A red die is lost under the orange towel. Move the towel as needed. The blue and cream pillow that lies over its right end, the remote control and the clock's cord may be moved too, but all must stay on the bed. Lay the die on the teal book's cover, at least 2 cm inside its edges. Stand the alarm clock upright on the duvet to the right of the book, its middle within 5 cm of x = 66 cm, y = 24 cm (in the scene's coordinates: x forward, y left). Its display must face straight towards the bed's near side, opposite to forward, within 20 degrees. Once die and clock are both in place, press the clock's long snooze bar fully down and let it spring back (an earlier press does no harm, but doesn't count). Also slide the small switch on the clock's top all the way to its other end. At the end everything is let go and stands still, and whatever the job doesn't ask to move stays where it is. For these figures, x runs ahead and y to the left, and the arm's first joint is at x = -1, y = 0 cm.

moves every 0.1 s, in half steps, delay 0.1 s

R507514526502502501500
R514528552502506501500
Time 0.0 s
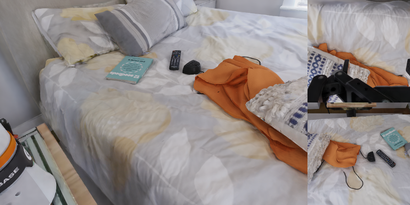C537 R510511318517598500426513566089e384447280

R521540576504508501500
R519534569502506501500
R522536572503506503492
R525536576504508501492
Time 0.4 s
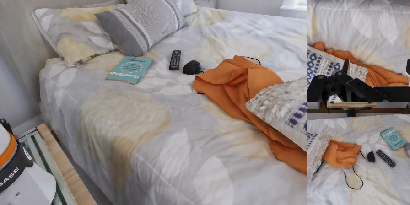C537 R512517327516599500428512568087e389444282

R528538585506510502494
R521528568504508501500
R523530570504508501500
R527530576504510501500
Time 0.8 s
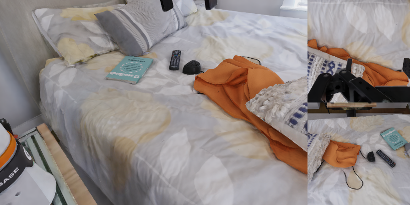C537 R514523337515599501430510571081e396440286

R532532587504510501500
R527524570504508501500
R528526573504508501492
R531528578504510501492
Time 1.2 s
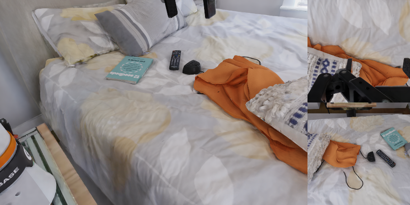C537 R516528347515599502432509573079e403438291

R533532589506510502494
R528524573504508501500
R529528575504508501500
R530530580504510501500
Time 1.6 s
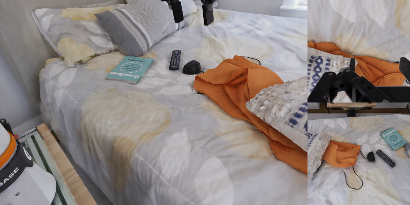C537 R519534357514599502435507576073e410436297

R533534589506510502500
R528526574504508501500
R529530577504508501493
R532532580504510501493
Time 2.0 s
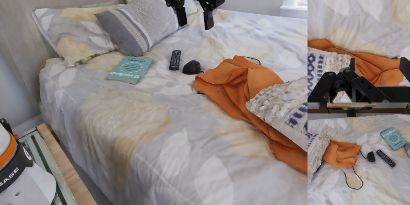C537 R521538366513599503437506578072e417435302

R532534591506510502494
R528526574506508502500
R529530577504508501500
R529532581504510501500
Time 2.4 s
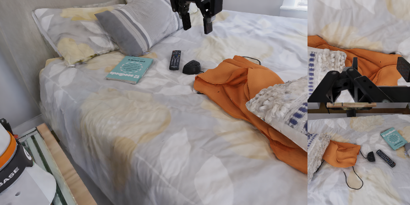C537 R525544376512599504440505580065e425435310

R532536591506510502500
R527528576506508502500
R528530579506508502492
R531532582506510502492
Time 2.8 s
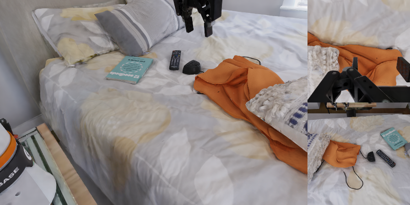C537 R527549385512599504443503582064e431437317

R531536593506510502495
R527528576504508501500
R527532581504508501500
R530534584506510502500
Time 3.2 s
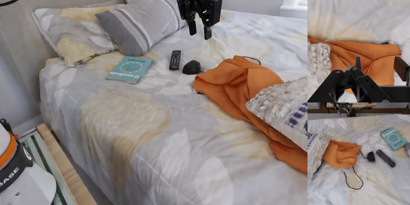C537 R530555396511599505446502584058e439440325

R531538593506510502500
R527530576506508502500
R527532581506508502492
R530534584506510502492
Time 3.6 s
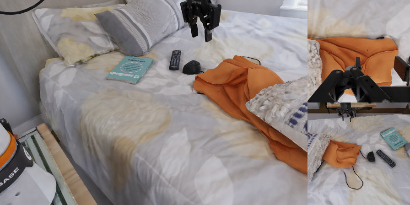C537 R532559405510599506448501586057e444443331

R531538593506510502494
R526530578506508502500
R526538578506508502500
R529544581506510502500
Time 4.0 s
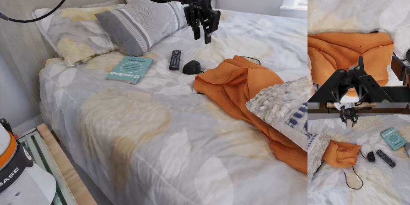C537 R535565415510599506451499587049e449449338

R531550589507512503500
R526540574506510502500
R526548572506506502495
R526552572504506500495
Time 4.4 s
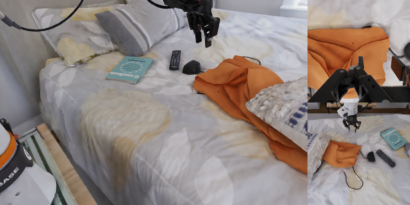C537 R538573425509599507455497589048e455456345

R528556574506504500500
R523548564504504500500
R521548557
R520542548
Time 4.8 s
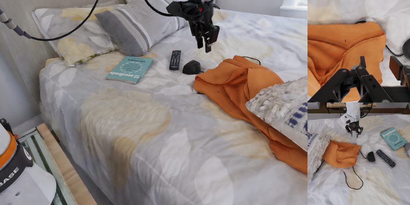C537 R540580431509599508455497589044e459462351

R518536543
R516530538
R515524533
R512520530
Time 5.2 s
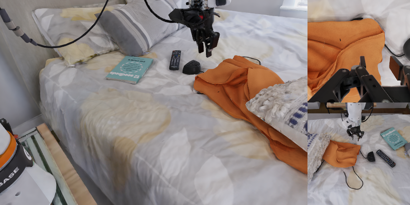C537 R542587435509599508456497590044e462468354

R511516528
R509514527
R509512527
R507512526
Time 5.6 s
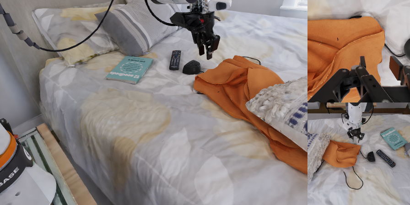C537 R543589437509599508456497590044e463470356

R506508524
R505504521
R504500518
R504498517
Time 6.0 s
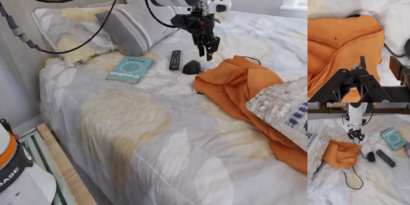C537 R543591438509599508456497590044e463472357

R503498514
R501498509
hold
hold
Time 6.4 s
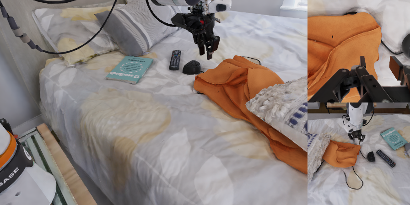C537 R544591440509599509456496590044e464473358

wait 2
R493528508
R485554518
R478574526
R483566523
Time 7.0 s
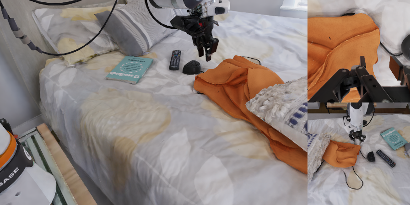C537 R542594441509599509457495590044e464474359

R490560520
R499550515
R504542512
R505536510
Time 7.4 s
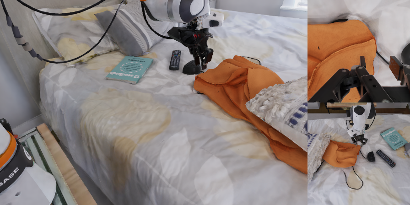C537 R539604444509599509457496590044e465480362

R505530508
R504526506
R504522506
R505520504
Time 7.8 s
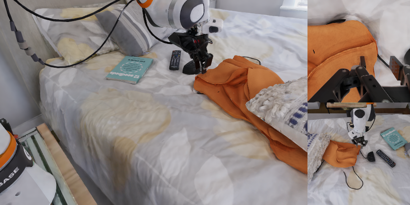C537 R540609445509599509457496590044e466484363

R505518504
R505518504
R503514503
R503510503500500500460
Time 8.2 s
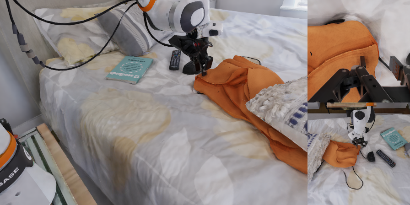C537 R540612445509599509457496590044e466486364

R501504503500500500460
R502502501500500500460
R500502500500500500468
R500504500500500500477
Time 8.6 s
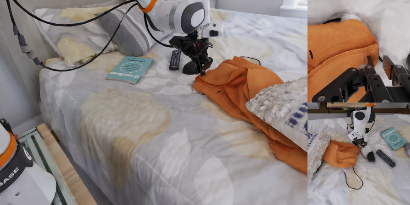C537 R540613446509599509457495590019e467487364

R498504499500500500486
R498504499500500500490
R498502499500500500490
R498502499499500502490
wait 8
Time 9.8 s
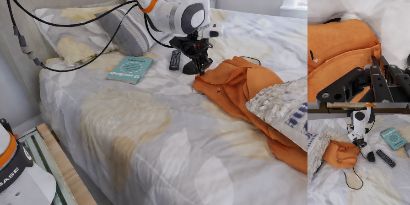C537 R541613446509599509457495590010e467487364

R498462499
R498424499
R492390493
R484364485
R462374464500492500491
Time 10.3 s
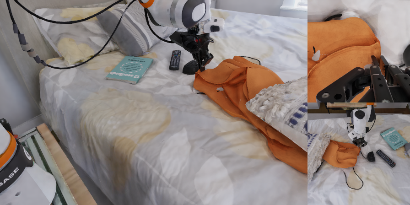C537 R542604447509599510457495590010e465483363

R439396441500484500491
R425424427497480501491
R417444413498478499491
R415454408499478497491
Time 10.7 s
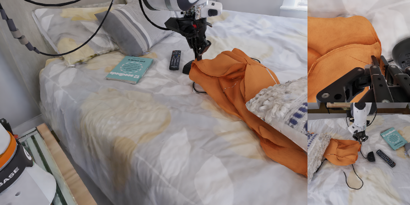C537 R536594444507599510452495587010e462473359

R419460408501478496491
R419462403501476496491
R420462401501476496491
R423462403501476496491
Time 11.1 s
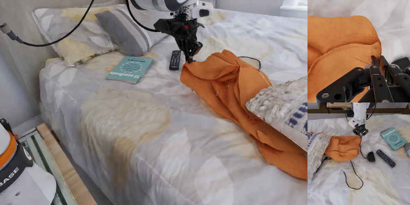C537 R525592435505599510443495582010e457463353

R425464399502476494491
R427466398502476494491
R431470399502476494491
R432474396504476495491
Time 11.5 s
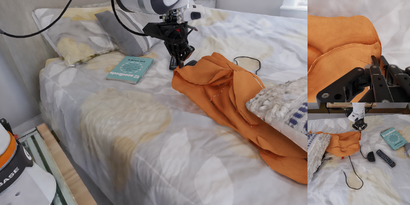C537 R514591423503599510434495575010e453455346

R435478394504476495491
R439482396504476495491
R441486397505476493491
R441490397505476493491
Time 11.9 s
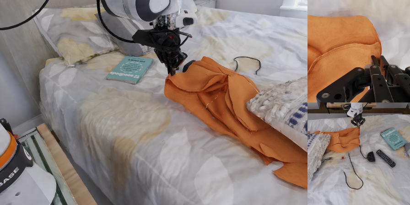C537 R506592413502599510427494568010e450450340

R446492400505476493491
R453508410505480493491
R462518424503484493491
R470524437503488493491
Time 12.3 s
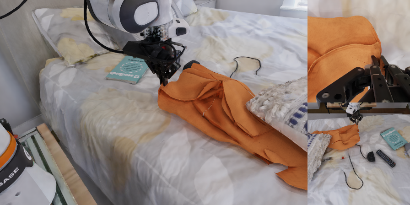C537 R498596401500599511420493559010e447446336

R481514454503490493491
R491514467505494493491
R498516476505494493491
R501520481504496495491
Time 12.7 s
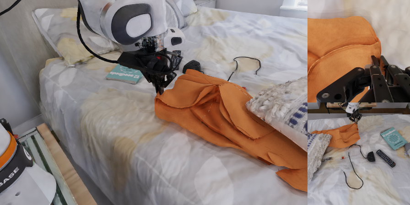C537 R495600397500599511418494557009e448447335

R503522482504496495491
R502520484504496495491
R504516484502496494491
R506514485503496493491
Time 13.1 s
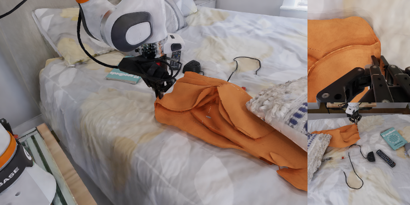C537 R495603396500599511418494556009e450448337

R506512485503496493491
R506510485502496494491
R506506485502496494491
R506500485502496494491
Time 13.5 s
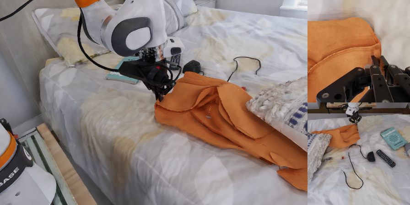C537 R494606396500599512417494556009e452449338

R506498485502496494491
R506496485502496494491
R506496485502496494491
R505496487
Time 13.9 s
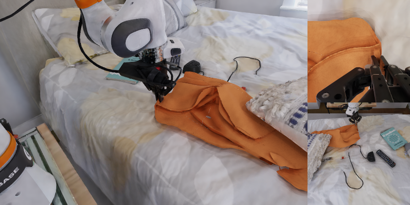C537 R495606395501599512417494555009e452450338

R505496487
R504494491
R502494494
R501494496
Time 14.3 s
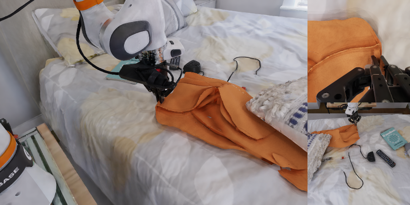C537 R495606394502599513416495555009e452450338

R499494497
R499494497
R499494497
R499494497
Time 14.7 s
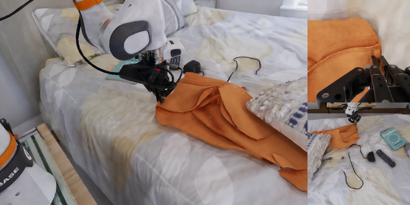C537 R495606394502599513416495554009e452450337

hold
hold
hold
hold
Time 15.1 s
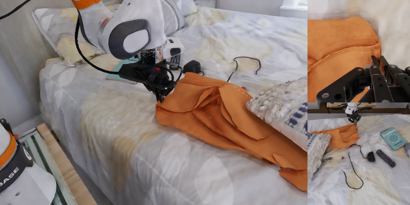C537 R495605394503599513416495554009e452449337

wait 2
R500502500499502502527
R500502500499502502527
R500502500499502502525
R499502502500500500517
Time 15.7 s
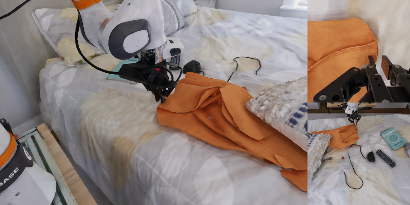C537 R495605393503599513417495555028e452449337

R499502504500500500508
hold
hold
hold
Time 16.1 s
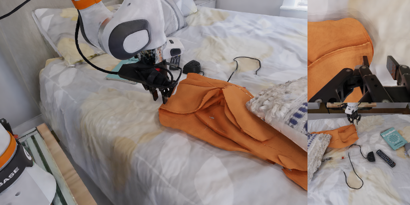C537 R495605393503599513417495555036e451449337

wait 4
R513458511
R525416520
R560394533501506498500
R590384540501514496500
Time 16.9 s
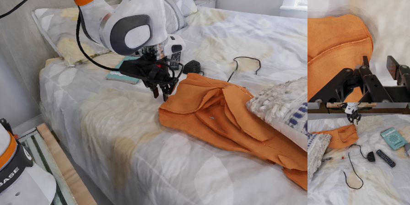C537 R498599396502599513417495555036e450447335

R601416538500518496500
R603452534500518496500
R596484534499518497500
R566504529500512500500
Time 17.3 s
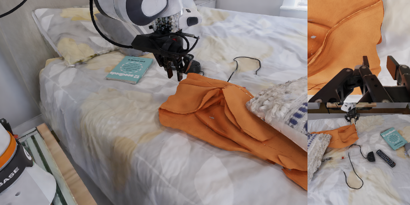C537 R513587400507599513422497563036e447445332

R568514534500512500500
R576518537500514500500
R591516543499516497500
R572516536498512499500
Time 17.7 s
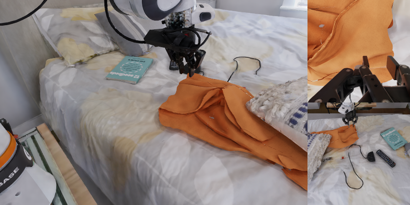C537 R523587403509599513427498568036e451448335

R576516537498512499500
R581516541498514499500
R593514543499516497500
R574514536501512498500
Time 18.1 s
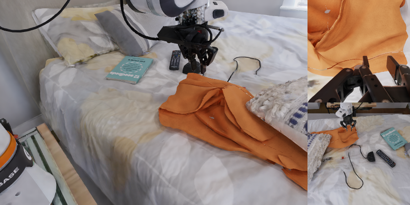C537 R534587407511599512432499574036e456452339

R576522537501512498500
R580528538501514498500
R591530543499516497500
R572528536498512499500
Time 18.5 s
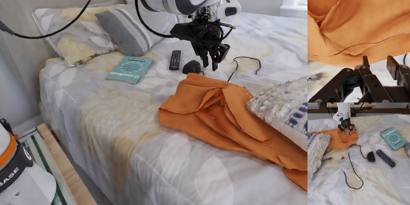C537 R544588411513598511438499578036e461458342

R573536538498508499500
R577544540
R589550542
R572544536
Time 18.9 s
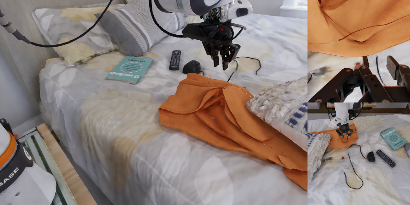C537 R554591415514598510441500580036e466465347

R572552536
R574560536
R578562536
R567556532
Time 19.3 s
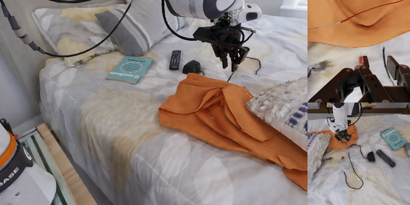C537 R563596418515598509441501581036e471474350

R562554530
R554550527
R548544525
R543540522
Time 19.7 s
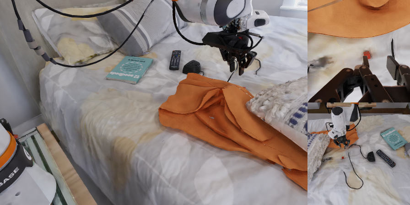C537 R570601420515598509442501582036e475482352

R537536520
R532532518
R528530517
R524528515
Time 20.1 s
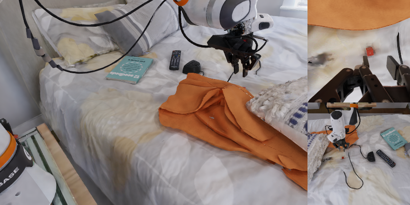C537 R574605422515598509442502582036e478488353

R524528515
R523528513
R517524511
R514520509
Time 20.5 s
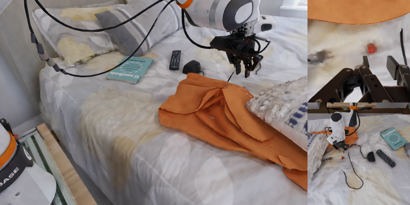C537 R577607423515598509442502582036e479493354

R508518507
R506514507
R504514506
R502514505
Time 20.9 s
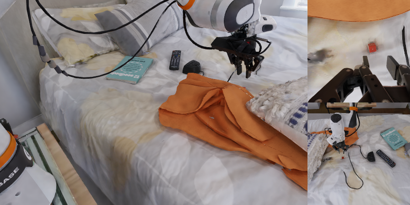C537 R577607424515598509442502582036e479494354

R502514505
R500510506
R499506508
R497500507
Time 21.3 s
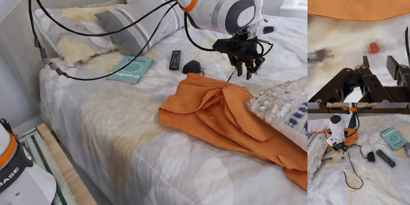C537 R578609423515598509441502580036e480496354

R498498506
R497496503
hold
hold
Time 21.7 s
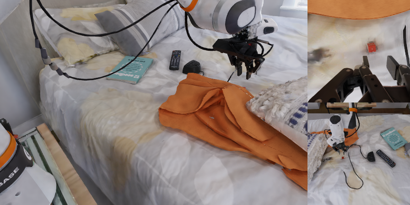C537 R578609425514598510440500580036e480497354

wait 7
R503526499500486500500
R504548500500474500500
R508556501500474500500
R514560503501480498500
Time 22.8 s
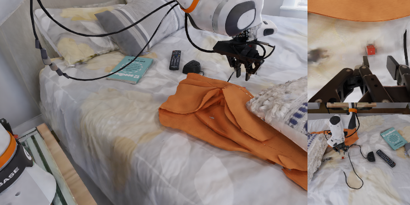C537 R577612424512599511435500576036e481498354

R520554510501486496500
R522548515502490494500
R522540517502492494500
R522534515502494494500
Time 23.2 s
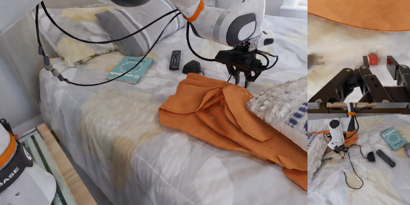C537 R577620424510599511429499571036e483504353

R521530512502496494500
R521524512502496494500
R520522510502498494500
R517522511
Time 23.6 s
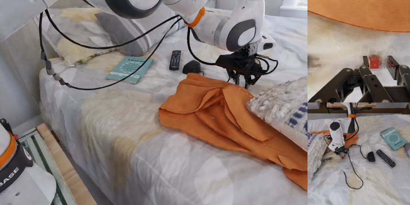C537 R578623424510599512428499570036e483508353

R517522511
R516518508
R516514508
R514510507
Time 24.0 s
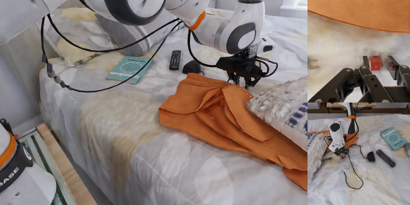C537 R578625425511599512428499570036e484511354

R514506507
R512506507
R511506506
R509506504
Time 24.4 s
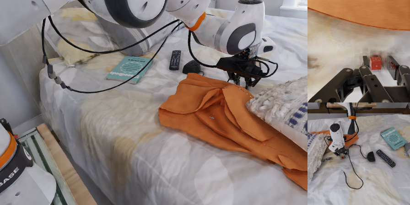C537 R579625425511599513428499570036e484512354

R508504501
R506502500
R504500501
hold
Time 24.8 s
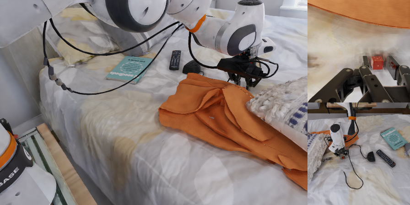C537 R580626426512598513428500569036e484513354

hold
hold
hold
hold
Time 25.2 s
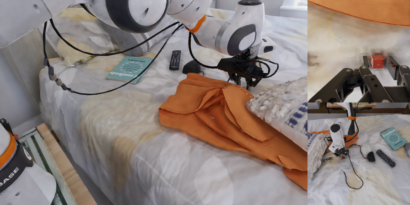C537 R580626426512598513428500569036e484513354

hold
hold
R498502499500500500464
R499502497499500502464
R499502497499500502467
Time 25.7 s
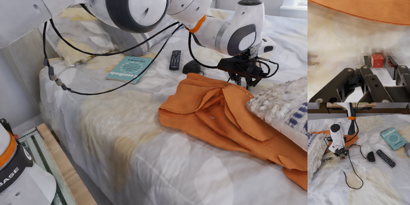C537 R580626426513598513428500569023e484514354

R498500499499500502477
R498500499500500500484
R498500499500500500485
R499500497500500500485
R499500497
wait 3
R493454502
R490408505
R467374515
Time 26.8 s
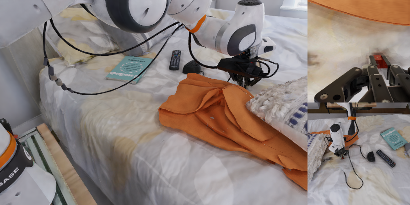C537 R581624427513598514428500569015e483510354

R440352522
R413380527
R394416526494500504490
R386450525494500504490
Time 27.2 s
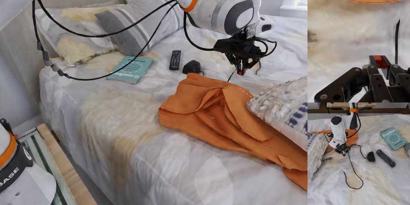C537 R576607432514598515428499569015e481499354

R415476509495500502490
R422486509
R426488510
R418488518
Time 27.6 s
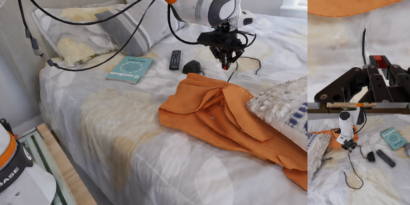C537 R563604438512598514427499568015e476489357

R435484514
R432482517
R430482516
R424482521
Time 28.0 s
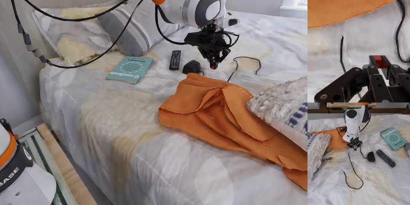C537 R552605443511598514427498568015e472485359

R442482512
R439482515
R437482515497500497490
R428482520
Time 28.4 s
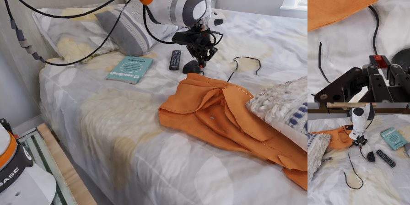C537 R540605449511598515426498568015e467482361

R446482512
R443482515
R441482516497502497490
R432482521497502497490
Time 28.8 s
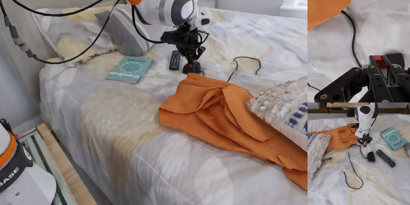C537 R529605454510598514426498567015e462480364

R449482515497502497490
R446482518498502495490
R444482519498502495490
R433484524498502495490
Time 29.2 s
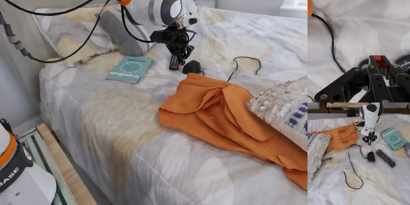C537 R519605459510598514425498567015e458479366

R449484515498504495490
R449482517498504495490
R445482520
R437482525
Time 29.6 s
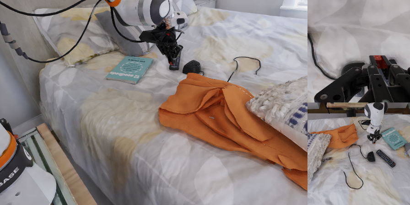C537 R509605464510599514425498567015e454478368

R453482517
R448482519
R447484521498502495490
R436484527
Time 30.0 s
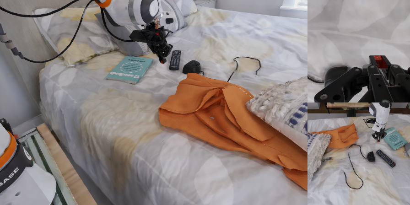C537 R499605469510599514425498567015e449478371

R452484518
R449484522
R448484523499502497490
R440484529
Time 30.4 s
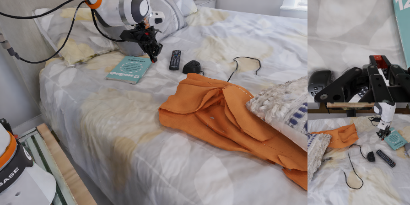C537 R489605474511598514425499566015e444478373

R457484522
R452484527
R449484532
R440484540498502495490
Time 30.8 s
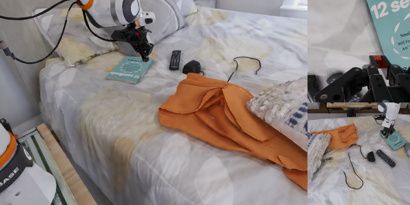C537 R478604478510598515425498566015e440478375

R456486531495502496490
R456502533495502496490
R457516535495502496490
R456526537495502496490
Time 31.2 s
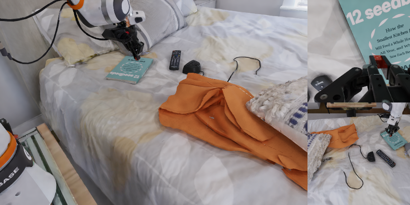C537 R468603483510598515425497566015e436478376

R469524531495502496490
R481532527496502494490
R494534521496502494490
R501534520496502494490
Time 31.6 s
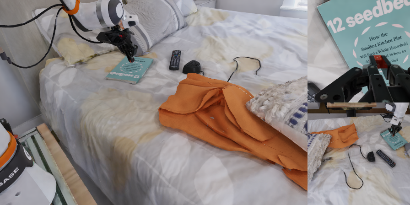C537 R460609487510598515424498565015e433482379

R504532518498502495490
R504526518498502495490
R504520518
R506516519
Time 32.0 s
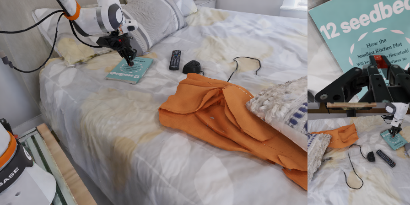C537 R459613487510599514424498565015e432486381

R508510518
R511512517
R512514513
R512514513
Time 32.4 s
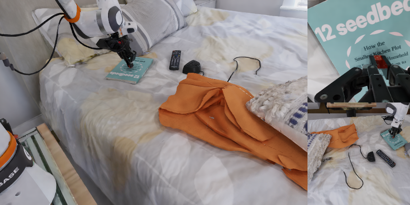C537 R458615488510599514424498565015e432488382

R512510513
R512504513
R512504513
R512504513
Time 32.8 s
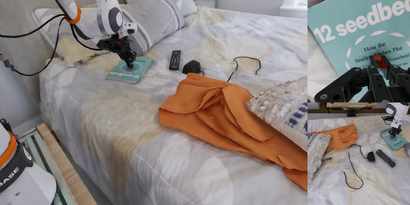C537 R458616488510599513424499565015e432489382

R509504510
R506504507
R506504502
R504504501
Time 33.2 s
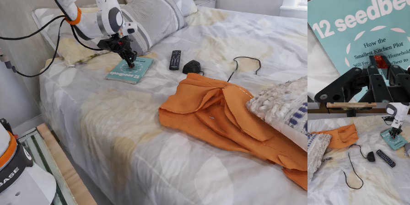C537 R459616490512598514425500566015e431490383

R503504499
R501506496
R500506496
R500504496
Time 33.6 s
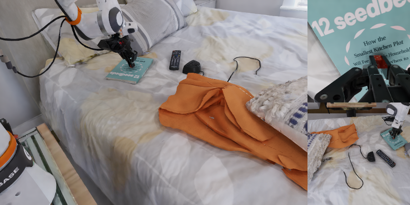C537 R459616490512598514425500566015e431490383

R500504496
R500504496
R500504496
R500504496
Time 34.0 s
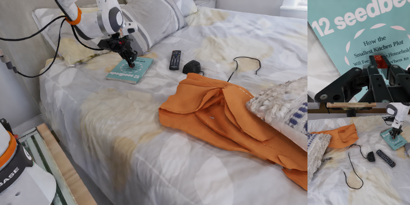C537 R459616490512598514425500566015e431490383

R500504496499502502522
R500504496499502502522
R500504496499500502522
R499496502500500500514
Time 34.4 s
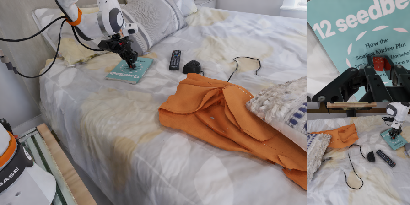C537 R460617489513598512425501566032e431491383

R492496505502500501505
R489496507
R489496507
R492496505
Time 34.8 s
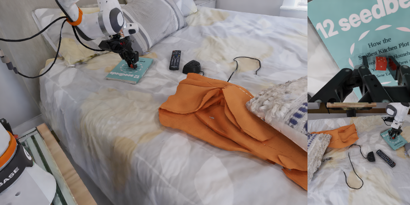C537 R460617489513598512425501566037e431491383

R494496504
R497496503
R499496502
R501496503
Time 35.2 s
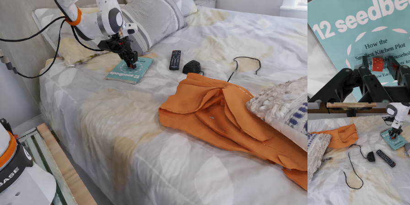C537 R459617489513598512425501566037e430490383

R511454500502500501505
R520410499502500501505
R553390490502498501512
R586384475500498500508
R606414457497498501514
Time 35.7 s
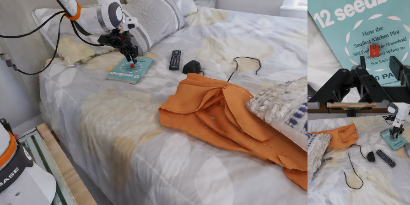C537 R464607492513598516426499567051e432487381

R610446445496496500508
R600472444495494502506
R590486448495494502507
R583488454495494502507
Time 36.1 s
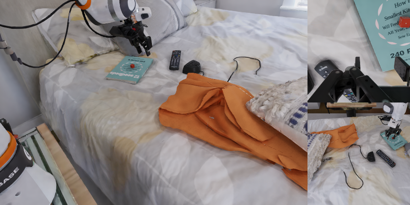C537 R482602487514598516426500568060e438483378

R581486460497494501505
R584486463497494501507
R587486467499494502507
R590484472499494502507
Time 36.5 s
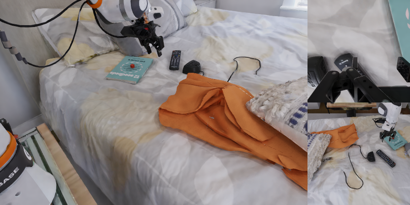C537 R495602482515598515426501567073e444483376

R595486476501494503508
R596488478501494503507
R595492480501492503506
R595498480499492502507
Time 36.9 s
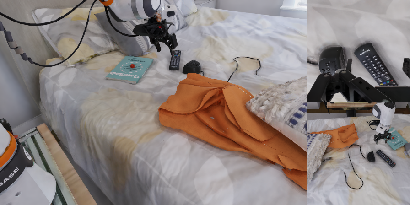C537 R507601479515598516426501567081e449484374

R594500482499494502508
R589502484499494502505
R567500491499494502500
R556504493499494502500
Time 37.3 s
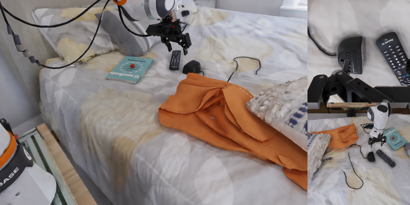C537 R522601475516597517426500567088e456488373

R546506496499494502500
R544508497497494501500
R540508496497494503500
R537506497499494504500
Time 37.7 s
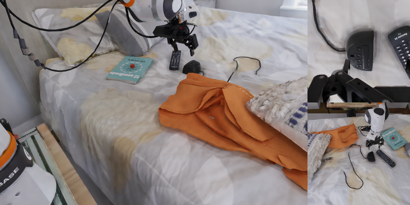C537 R527603475516597517425501567088e458491372

R533502497499494504500
R531500497
R527500495
R526500495
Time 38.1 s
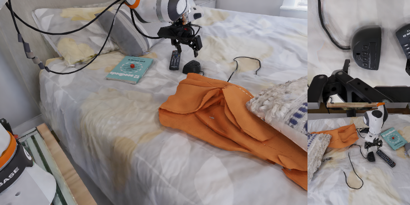C537 R531605475515597517425500566088e460495372

R525500497
R518498496
R514494497
R510494495
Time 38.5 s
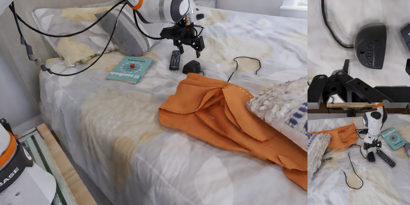C537 R533606475516597517425500566088e461497372

R508492495
R508492495
R508492495
R508492495
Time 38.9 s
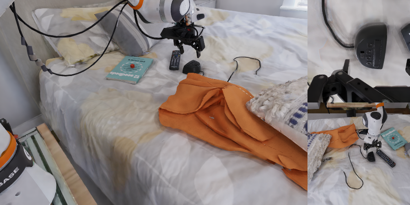C537 R534606475515597517425500566088e462498372

R506496496
hold
hold
R497502501
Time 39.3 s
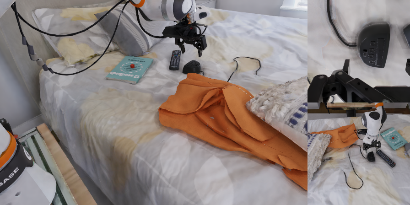C537 R535605474514598517424500565088e463498372

R497500501
hold
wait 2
R504528506
R507552511
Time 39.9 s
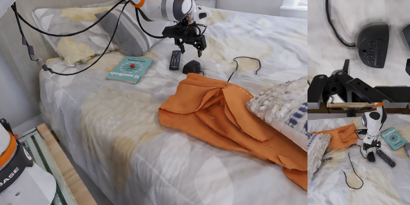C537 R534605474514598517424500564088e463499372

R508568514
R508560514
R509552516
R511540517
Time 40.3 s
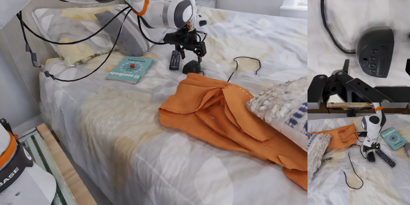C537 R535614474513598516424500564088e463506373

R511532517
R510528514
R508524514
R507522511
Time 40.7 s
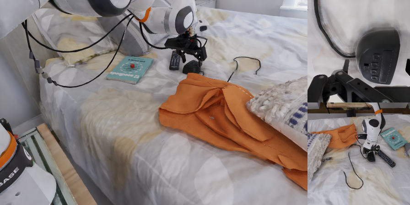C537 R536619476513598516424500565088e464513373

R505516510
R505512508
R504512508
R504512508
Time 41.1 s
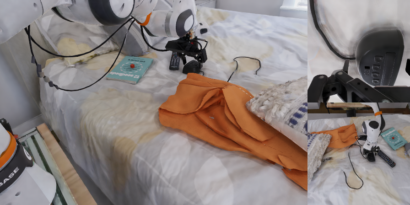C537 R536621476513598516424500565088e464517373

R504512508
R502510507501500498460
R502506505501500498460
R500502504501500498460
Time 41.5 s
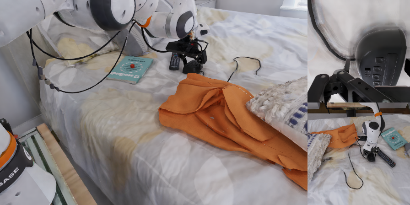C537 R537623477513598516424500565080e464519373

R500500504501500498460
R500500504501500498460
R501500503501500498460
R501500503501500498460
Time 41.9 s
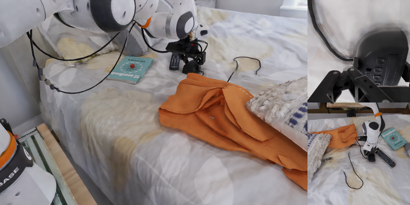C537 R537623477514598517424500565063e464519373

R499500502501500498460
hold
hold
hold
hold
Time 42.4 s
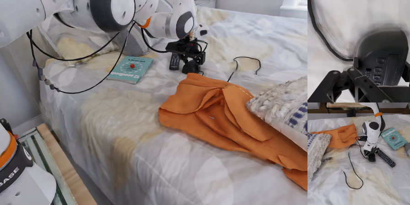C537 R536623477514598517424500564063e464520374

hold
hold
hold
hold
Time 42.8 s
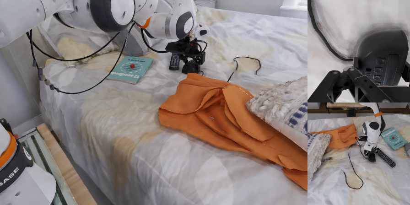C537 R537623478514597517423500564063e464520374

hold
hold
hold
R489456489
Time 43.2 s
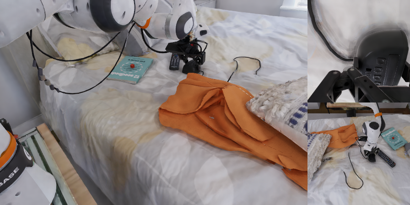C537 R537623478515597517423500564063e463518374

R477412481
R469410475497482501490
R462416471495466502490
R455438466495452502490
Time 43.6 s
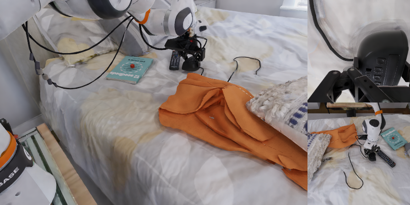C537 R536617477515597519422501562063e464511373

R449462464497444503490
R447476465499440504490
R447480465499438504490
R448476468499438502490
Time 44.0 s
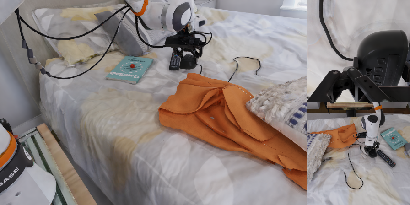C537 R531613474510597520409501541063e465500371

R451472471499436502490
R451468471500436500490
R452466474500436500490
R454466474501438498490
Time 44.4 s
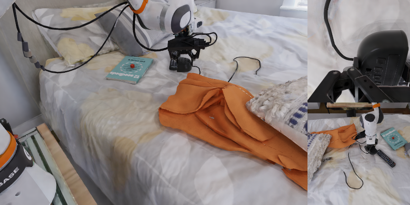C537 R524613469502598521401500510063e468494366

R454466474503438499490
R456468475503436499490
R459468474503436499490
R460468474501436498490
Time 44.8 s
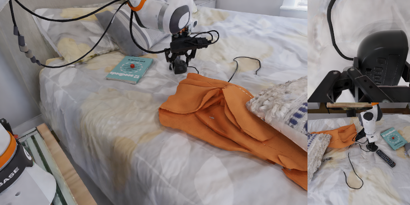C537 R519613466496598521401499485063e470491363

R459466474501436498490
R459466474500436500490
R457464471500436500490
R462464471498438499490
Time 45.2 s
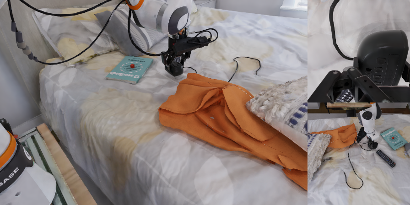C537 R512613463490597520411500454063e473489359

R466466470498438499490
R471478474498448499490
R477488481500460500490
R486498486500474500490
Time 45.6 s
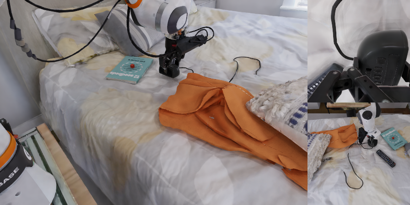C537 R508613460485597517423500436063e474487357

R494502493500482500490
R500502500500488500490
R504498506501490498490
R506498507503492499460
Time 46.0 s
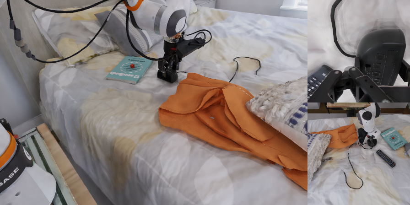C537 R506615458484597516427499431059e474487357

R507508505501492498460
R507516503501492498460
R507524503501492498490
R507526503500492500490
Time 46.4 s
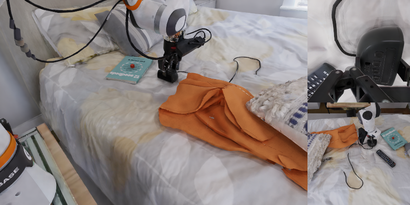C537 R506615458484598516428499431058e474487357

R507526503500492500490
R507526503500492500490
R507526503500492500490
R507526505500492500490
R507526503500492500490
R507526503500492500490
R507526503500492500490
R507526503500492500490
R507526505500492500490
R507526505500492500490
R507526503500492500490
R507526503500492500490
R507526505500492500490
R507518505500492500530
R507510505500492500530
R509488499500492500530
R515460495501494498523
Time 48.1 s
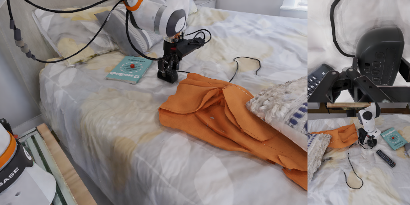C537 R505616457484597515428499431074e475487357

R520434497503494497514
R518416496503494497506
R505424508505496491500
R494442517507496488500
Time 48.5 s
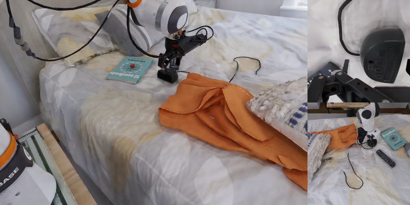C537 R508611458485597517427501431089e475486356

R487460518507498488500
R485474522506500485500
R490480522505500487500
R496482522504500484500
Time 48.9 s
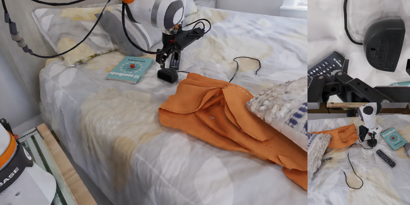C537 R506607461490597521427507432089e473482356

R501480520504500484500
R504478517503500486500
R505484510502500490460
R507490505501500492460
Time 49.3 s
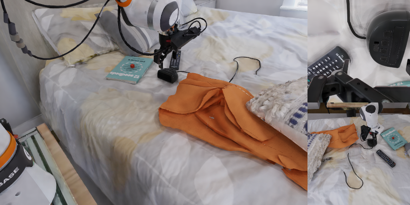C537 R505607464493597523427511432087e471482357

R508490501500500494460
R508488501500498494460
R507486503500498494460
R507484505500498494460
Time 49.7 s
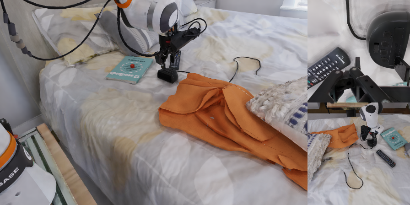C537 R505608464494597523427512433049e471482357

R504484506500498494460
R504484506500498494460
R504484506500498496469
R501486503499500497478
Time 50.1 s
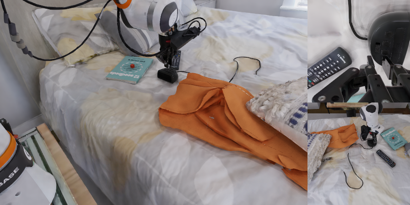C537 R506607464496597523428513432013e471482357

R502492501499500497487
hold
R500502496
R500504496
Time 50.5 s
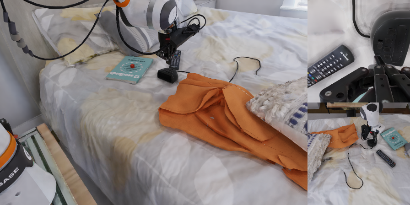C537 R506606465497597524428514432000e470481357

R500502496
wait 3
R501510498
R501522496
R501530496
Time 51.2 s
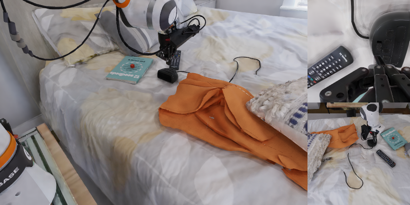C537 R506607464497597523428514432000e470481357

R500536500
R500540504
R500542511
R507534509
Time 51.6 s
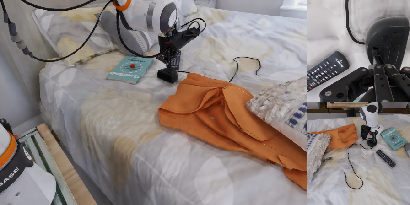C537 R506610462497598521428512432000e470481358

R512526509506500502500
R516524502
R520524499
R524524494
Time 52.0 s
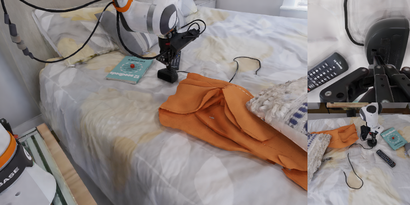C537 R506610461498598521428513432000e470482358

R525524490
R517508496506498502500
R508490501506498502500
R497480497506496502500
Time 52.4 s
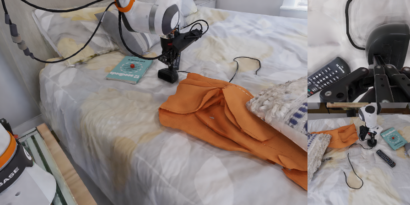C537 R509610460498598521427513433000e471481357

R487470495506496502500
R478472492506496502500
R474478490505496504500
R474486490505498504500
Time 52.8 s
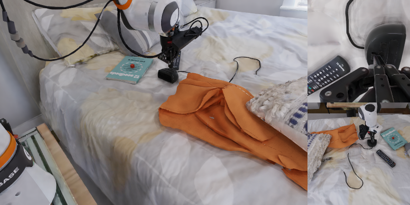C537 R508608459499598521427513433000e470479356

R476492491505498504500
R478494492507500505500
R481496495507500505500
R485494499507500505500
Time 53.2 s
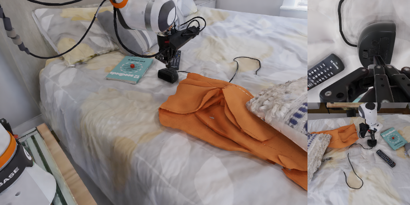C537 R505607457498598520428513432000e469477355

R488494504507500505500
R491494507507500503500
R493494508507500503500
R495494509507500503500
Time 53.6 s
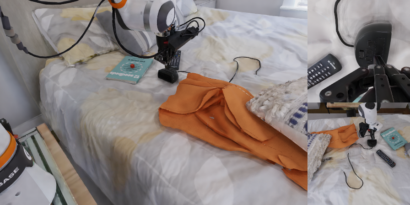C537 R504607456498598521428513432000e469476354

R495496507505500504500
R498496506
hold
hold
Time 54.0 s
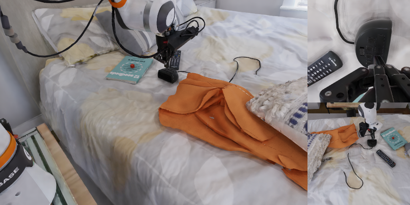C537 R504606457497597523427513432000e470476354

R499504502
R499504502
R499504502
R499504502
R499504502
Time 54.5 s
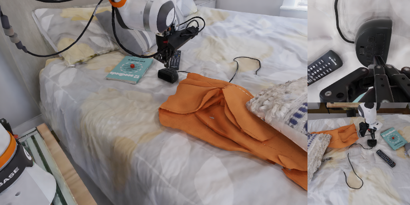C537 R503606457497597523428513432000e470476353

R499504502
R501504503
R510508519
R517510534
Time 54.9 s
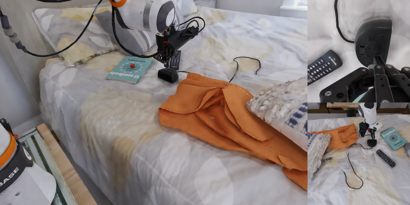C537 R503606457496597523428513432000e470476354

R518510537
R519516539
R516522536
R516522532
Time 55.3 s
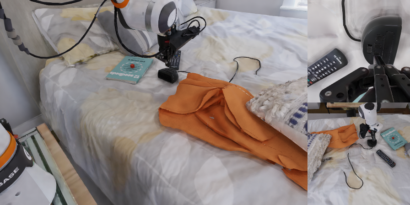C537 R505607461497597525428515432000e471479355

R515524523
R511526515
R511526511
R511526506
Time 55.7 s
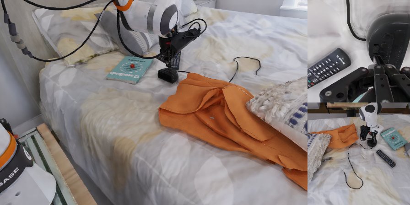C537 R506609463496597525428514432000e472482356

R511524506
R511522504
R510520502
R508518501
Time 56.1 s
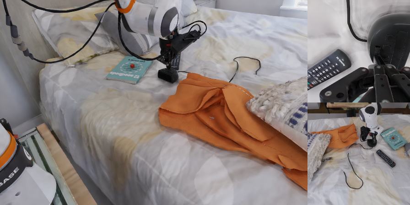C537 R506611464495597525428514433000e472484357

R509518499
R509518499
R509518499
R507518498
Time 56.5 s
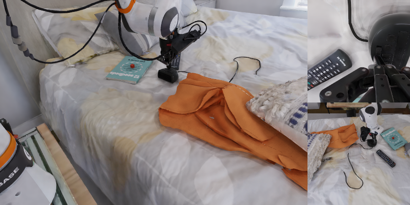C537 R506611464496597525428514432000e472484357

R506518496
R505518493
R503516493
R503516493
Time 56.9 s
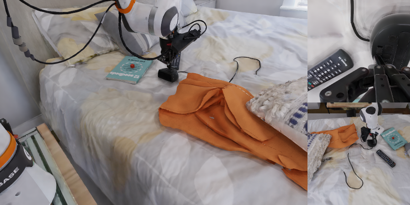C537 R507611465497597525428515432000e472485358

R502516490
R502516490
R502516490
R506516485
R510516480
R514516475
R517516472
R518516470
R521516467
R525516462
R522516463
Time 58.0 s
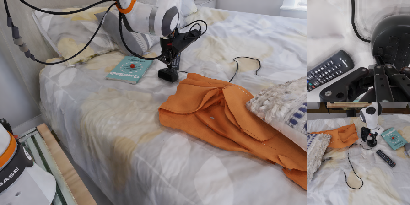C537 R507611465497597524428515432000e472485358

R520516465
R515516467
R512516468
R512516468
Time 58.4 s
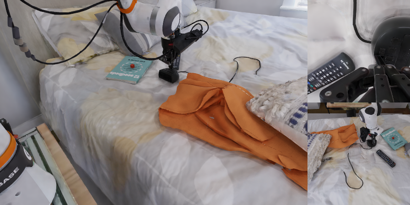C537 R509611464497597524428515432000e472484358

R512516468
R512516468
R511516470
R511516470
R511516470
R511516470
R511516470
R511516470
R511516470
R509500471
R507484475
R499474470
R492464465
R487464461
R481464459
R476466461
R474468462
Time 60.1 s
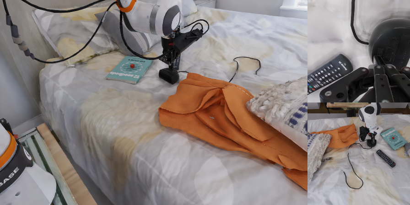C537 R508610462497597523428514432000e472483357

R474468467
R475470471
R479470477
R485470482
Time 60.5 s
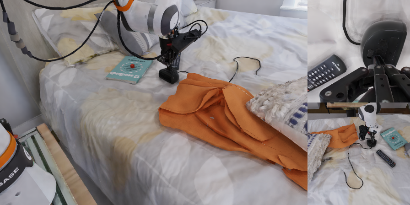C537 R506610459496598521429512431000e471480356

R490470488
R492470488504504500500
R489474489
R486482491
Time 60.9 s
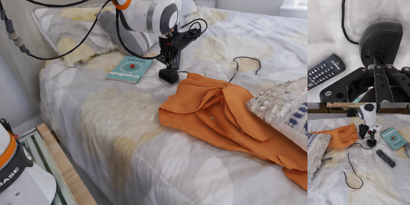C537 R506608458497597522429513431000e471478355

R488492493
R493500497
R497504501
R501506503
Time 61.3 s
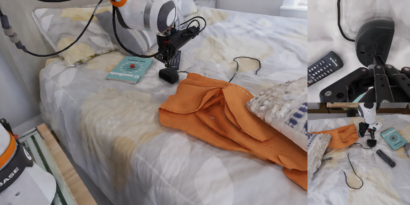C537 R504606456497597523428514432000e470476353

R504504506
R504504506
R504504506
R504504506
R504504506
R504504506
R504504506
R500512506
R498520506
R497522503
R499524504
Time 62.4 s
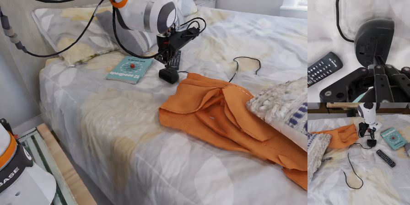C537 R504607456496597523427513432000e470476353

R500522504
R503518503
R505518504
R505520504
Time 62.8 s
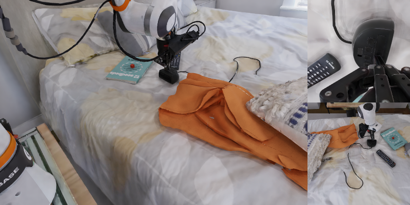C537 R503609457496597524427513433000e471478354

R506520502
R504520501
R504518501
R502518501
R502518501
R503518499
R503518499
R503518499
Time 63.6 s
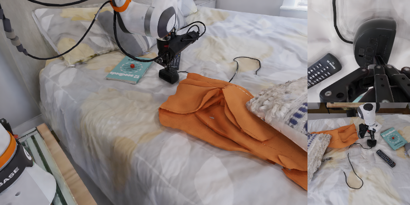C537 R504610457496597524427514433000e471478354

R501518498
R501518496
R501518496
R501518496
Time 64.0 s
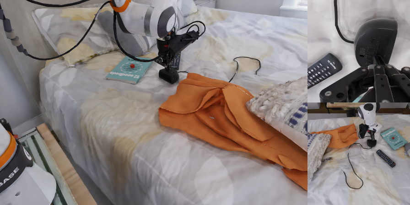C537 R504610457496597524427514433000e471478355

R501518496
R500518496
R500482494
R501446492
R504412482498498499540
R505378470498498499540
R502356454497498501540
R498348437495498502540
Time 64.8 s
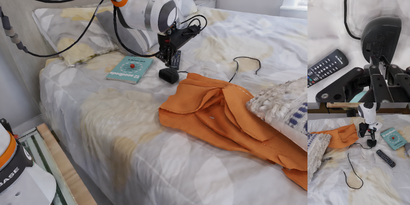C537 R506602459498597526427516433016e470475353

R489384438493496502540
R482424444493496502540
R475460454492496504540
R473478464494496504540
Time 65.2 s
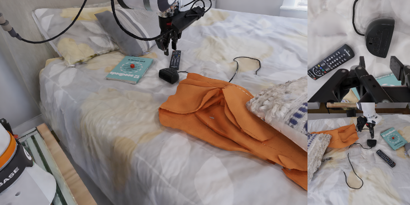C537 R509588455499597525427517434054e467466347

R475482469494496504534
R480478473497496503526
R486476475497496503517
R493478480497498501509
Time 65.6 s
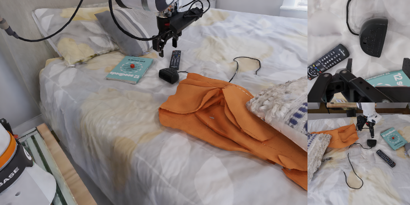C537 R506587453497597524427514433088e466464345

R496486488
R498494495
hold
R499506504
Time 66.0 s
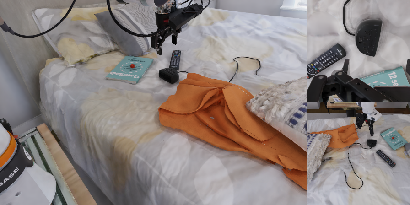C537 R505585450497597523428514432089e465462344

R502506505
R504504508
R504504508
R504504508
R504504508
R504504508
R504504508
R504504508
R504504508
R504502508
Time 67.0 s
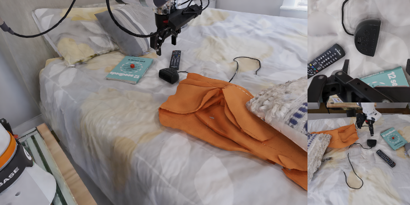C537 R505585450496597523428513432089e465462344

R502502505
R502500505
hold
hold
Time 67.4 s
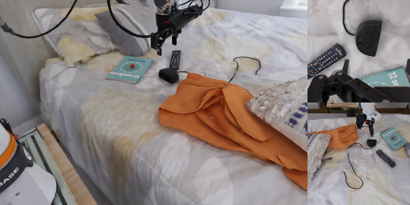C537 R506586451496597523427513433089e466462344

hold
hold
hold
hold
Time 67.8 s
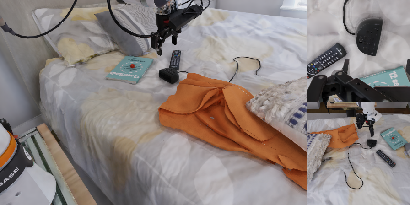C537 R505586451496597523427513433089e466463344

done
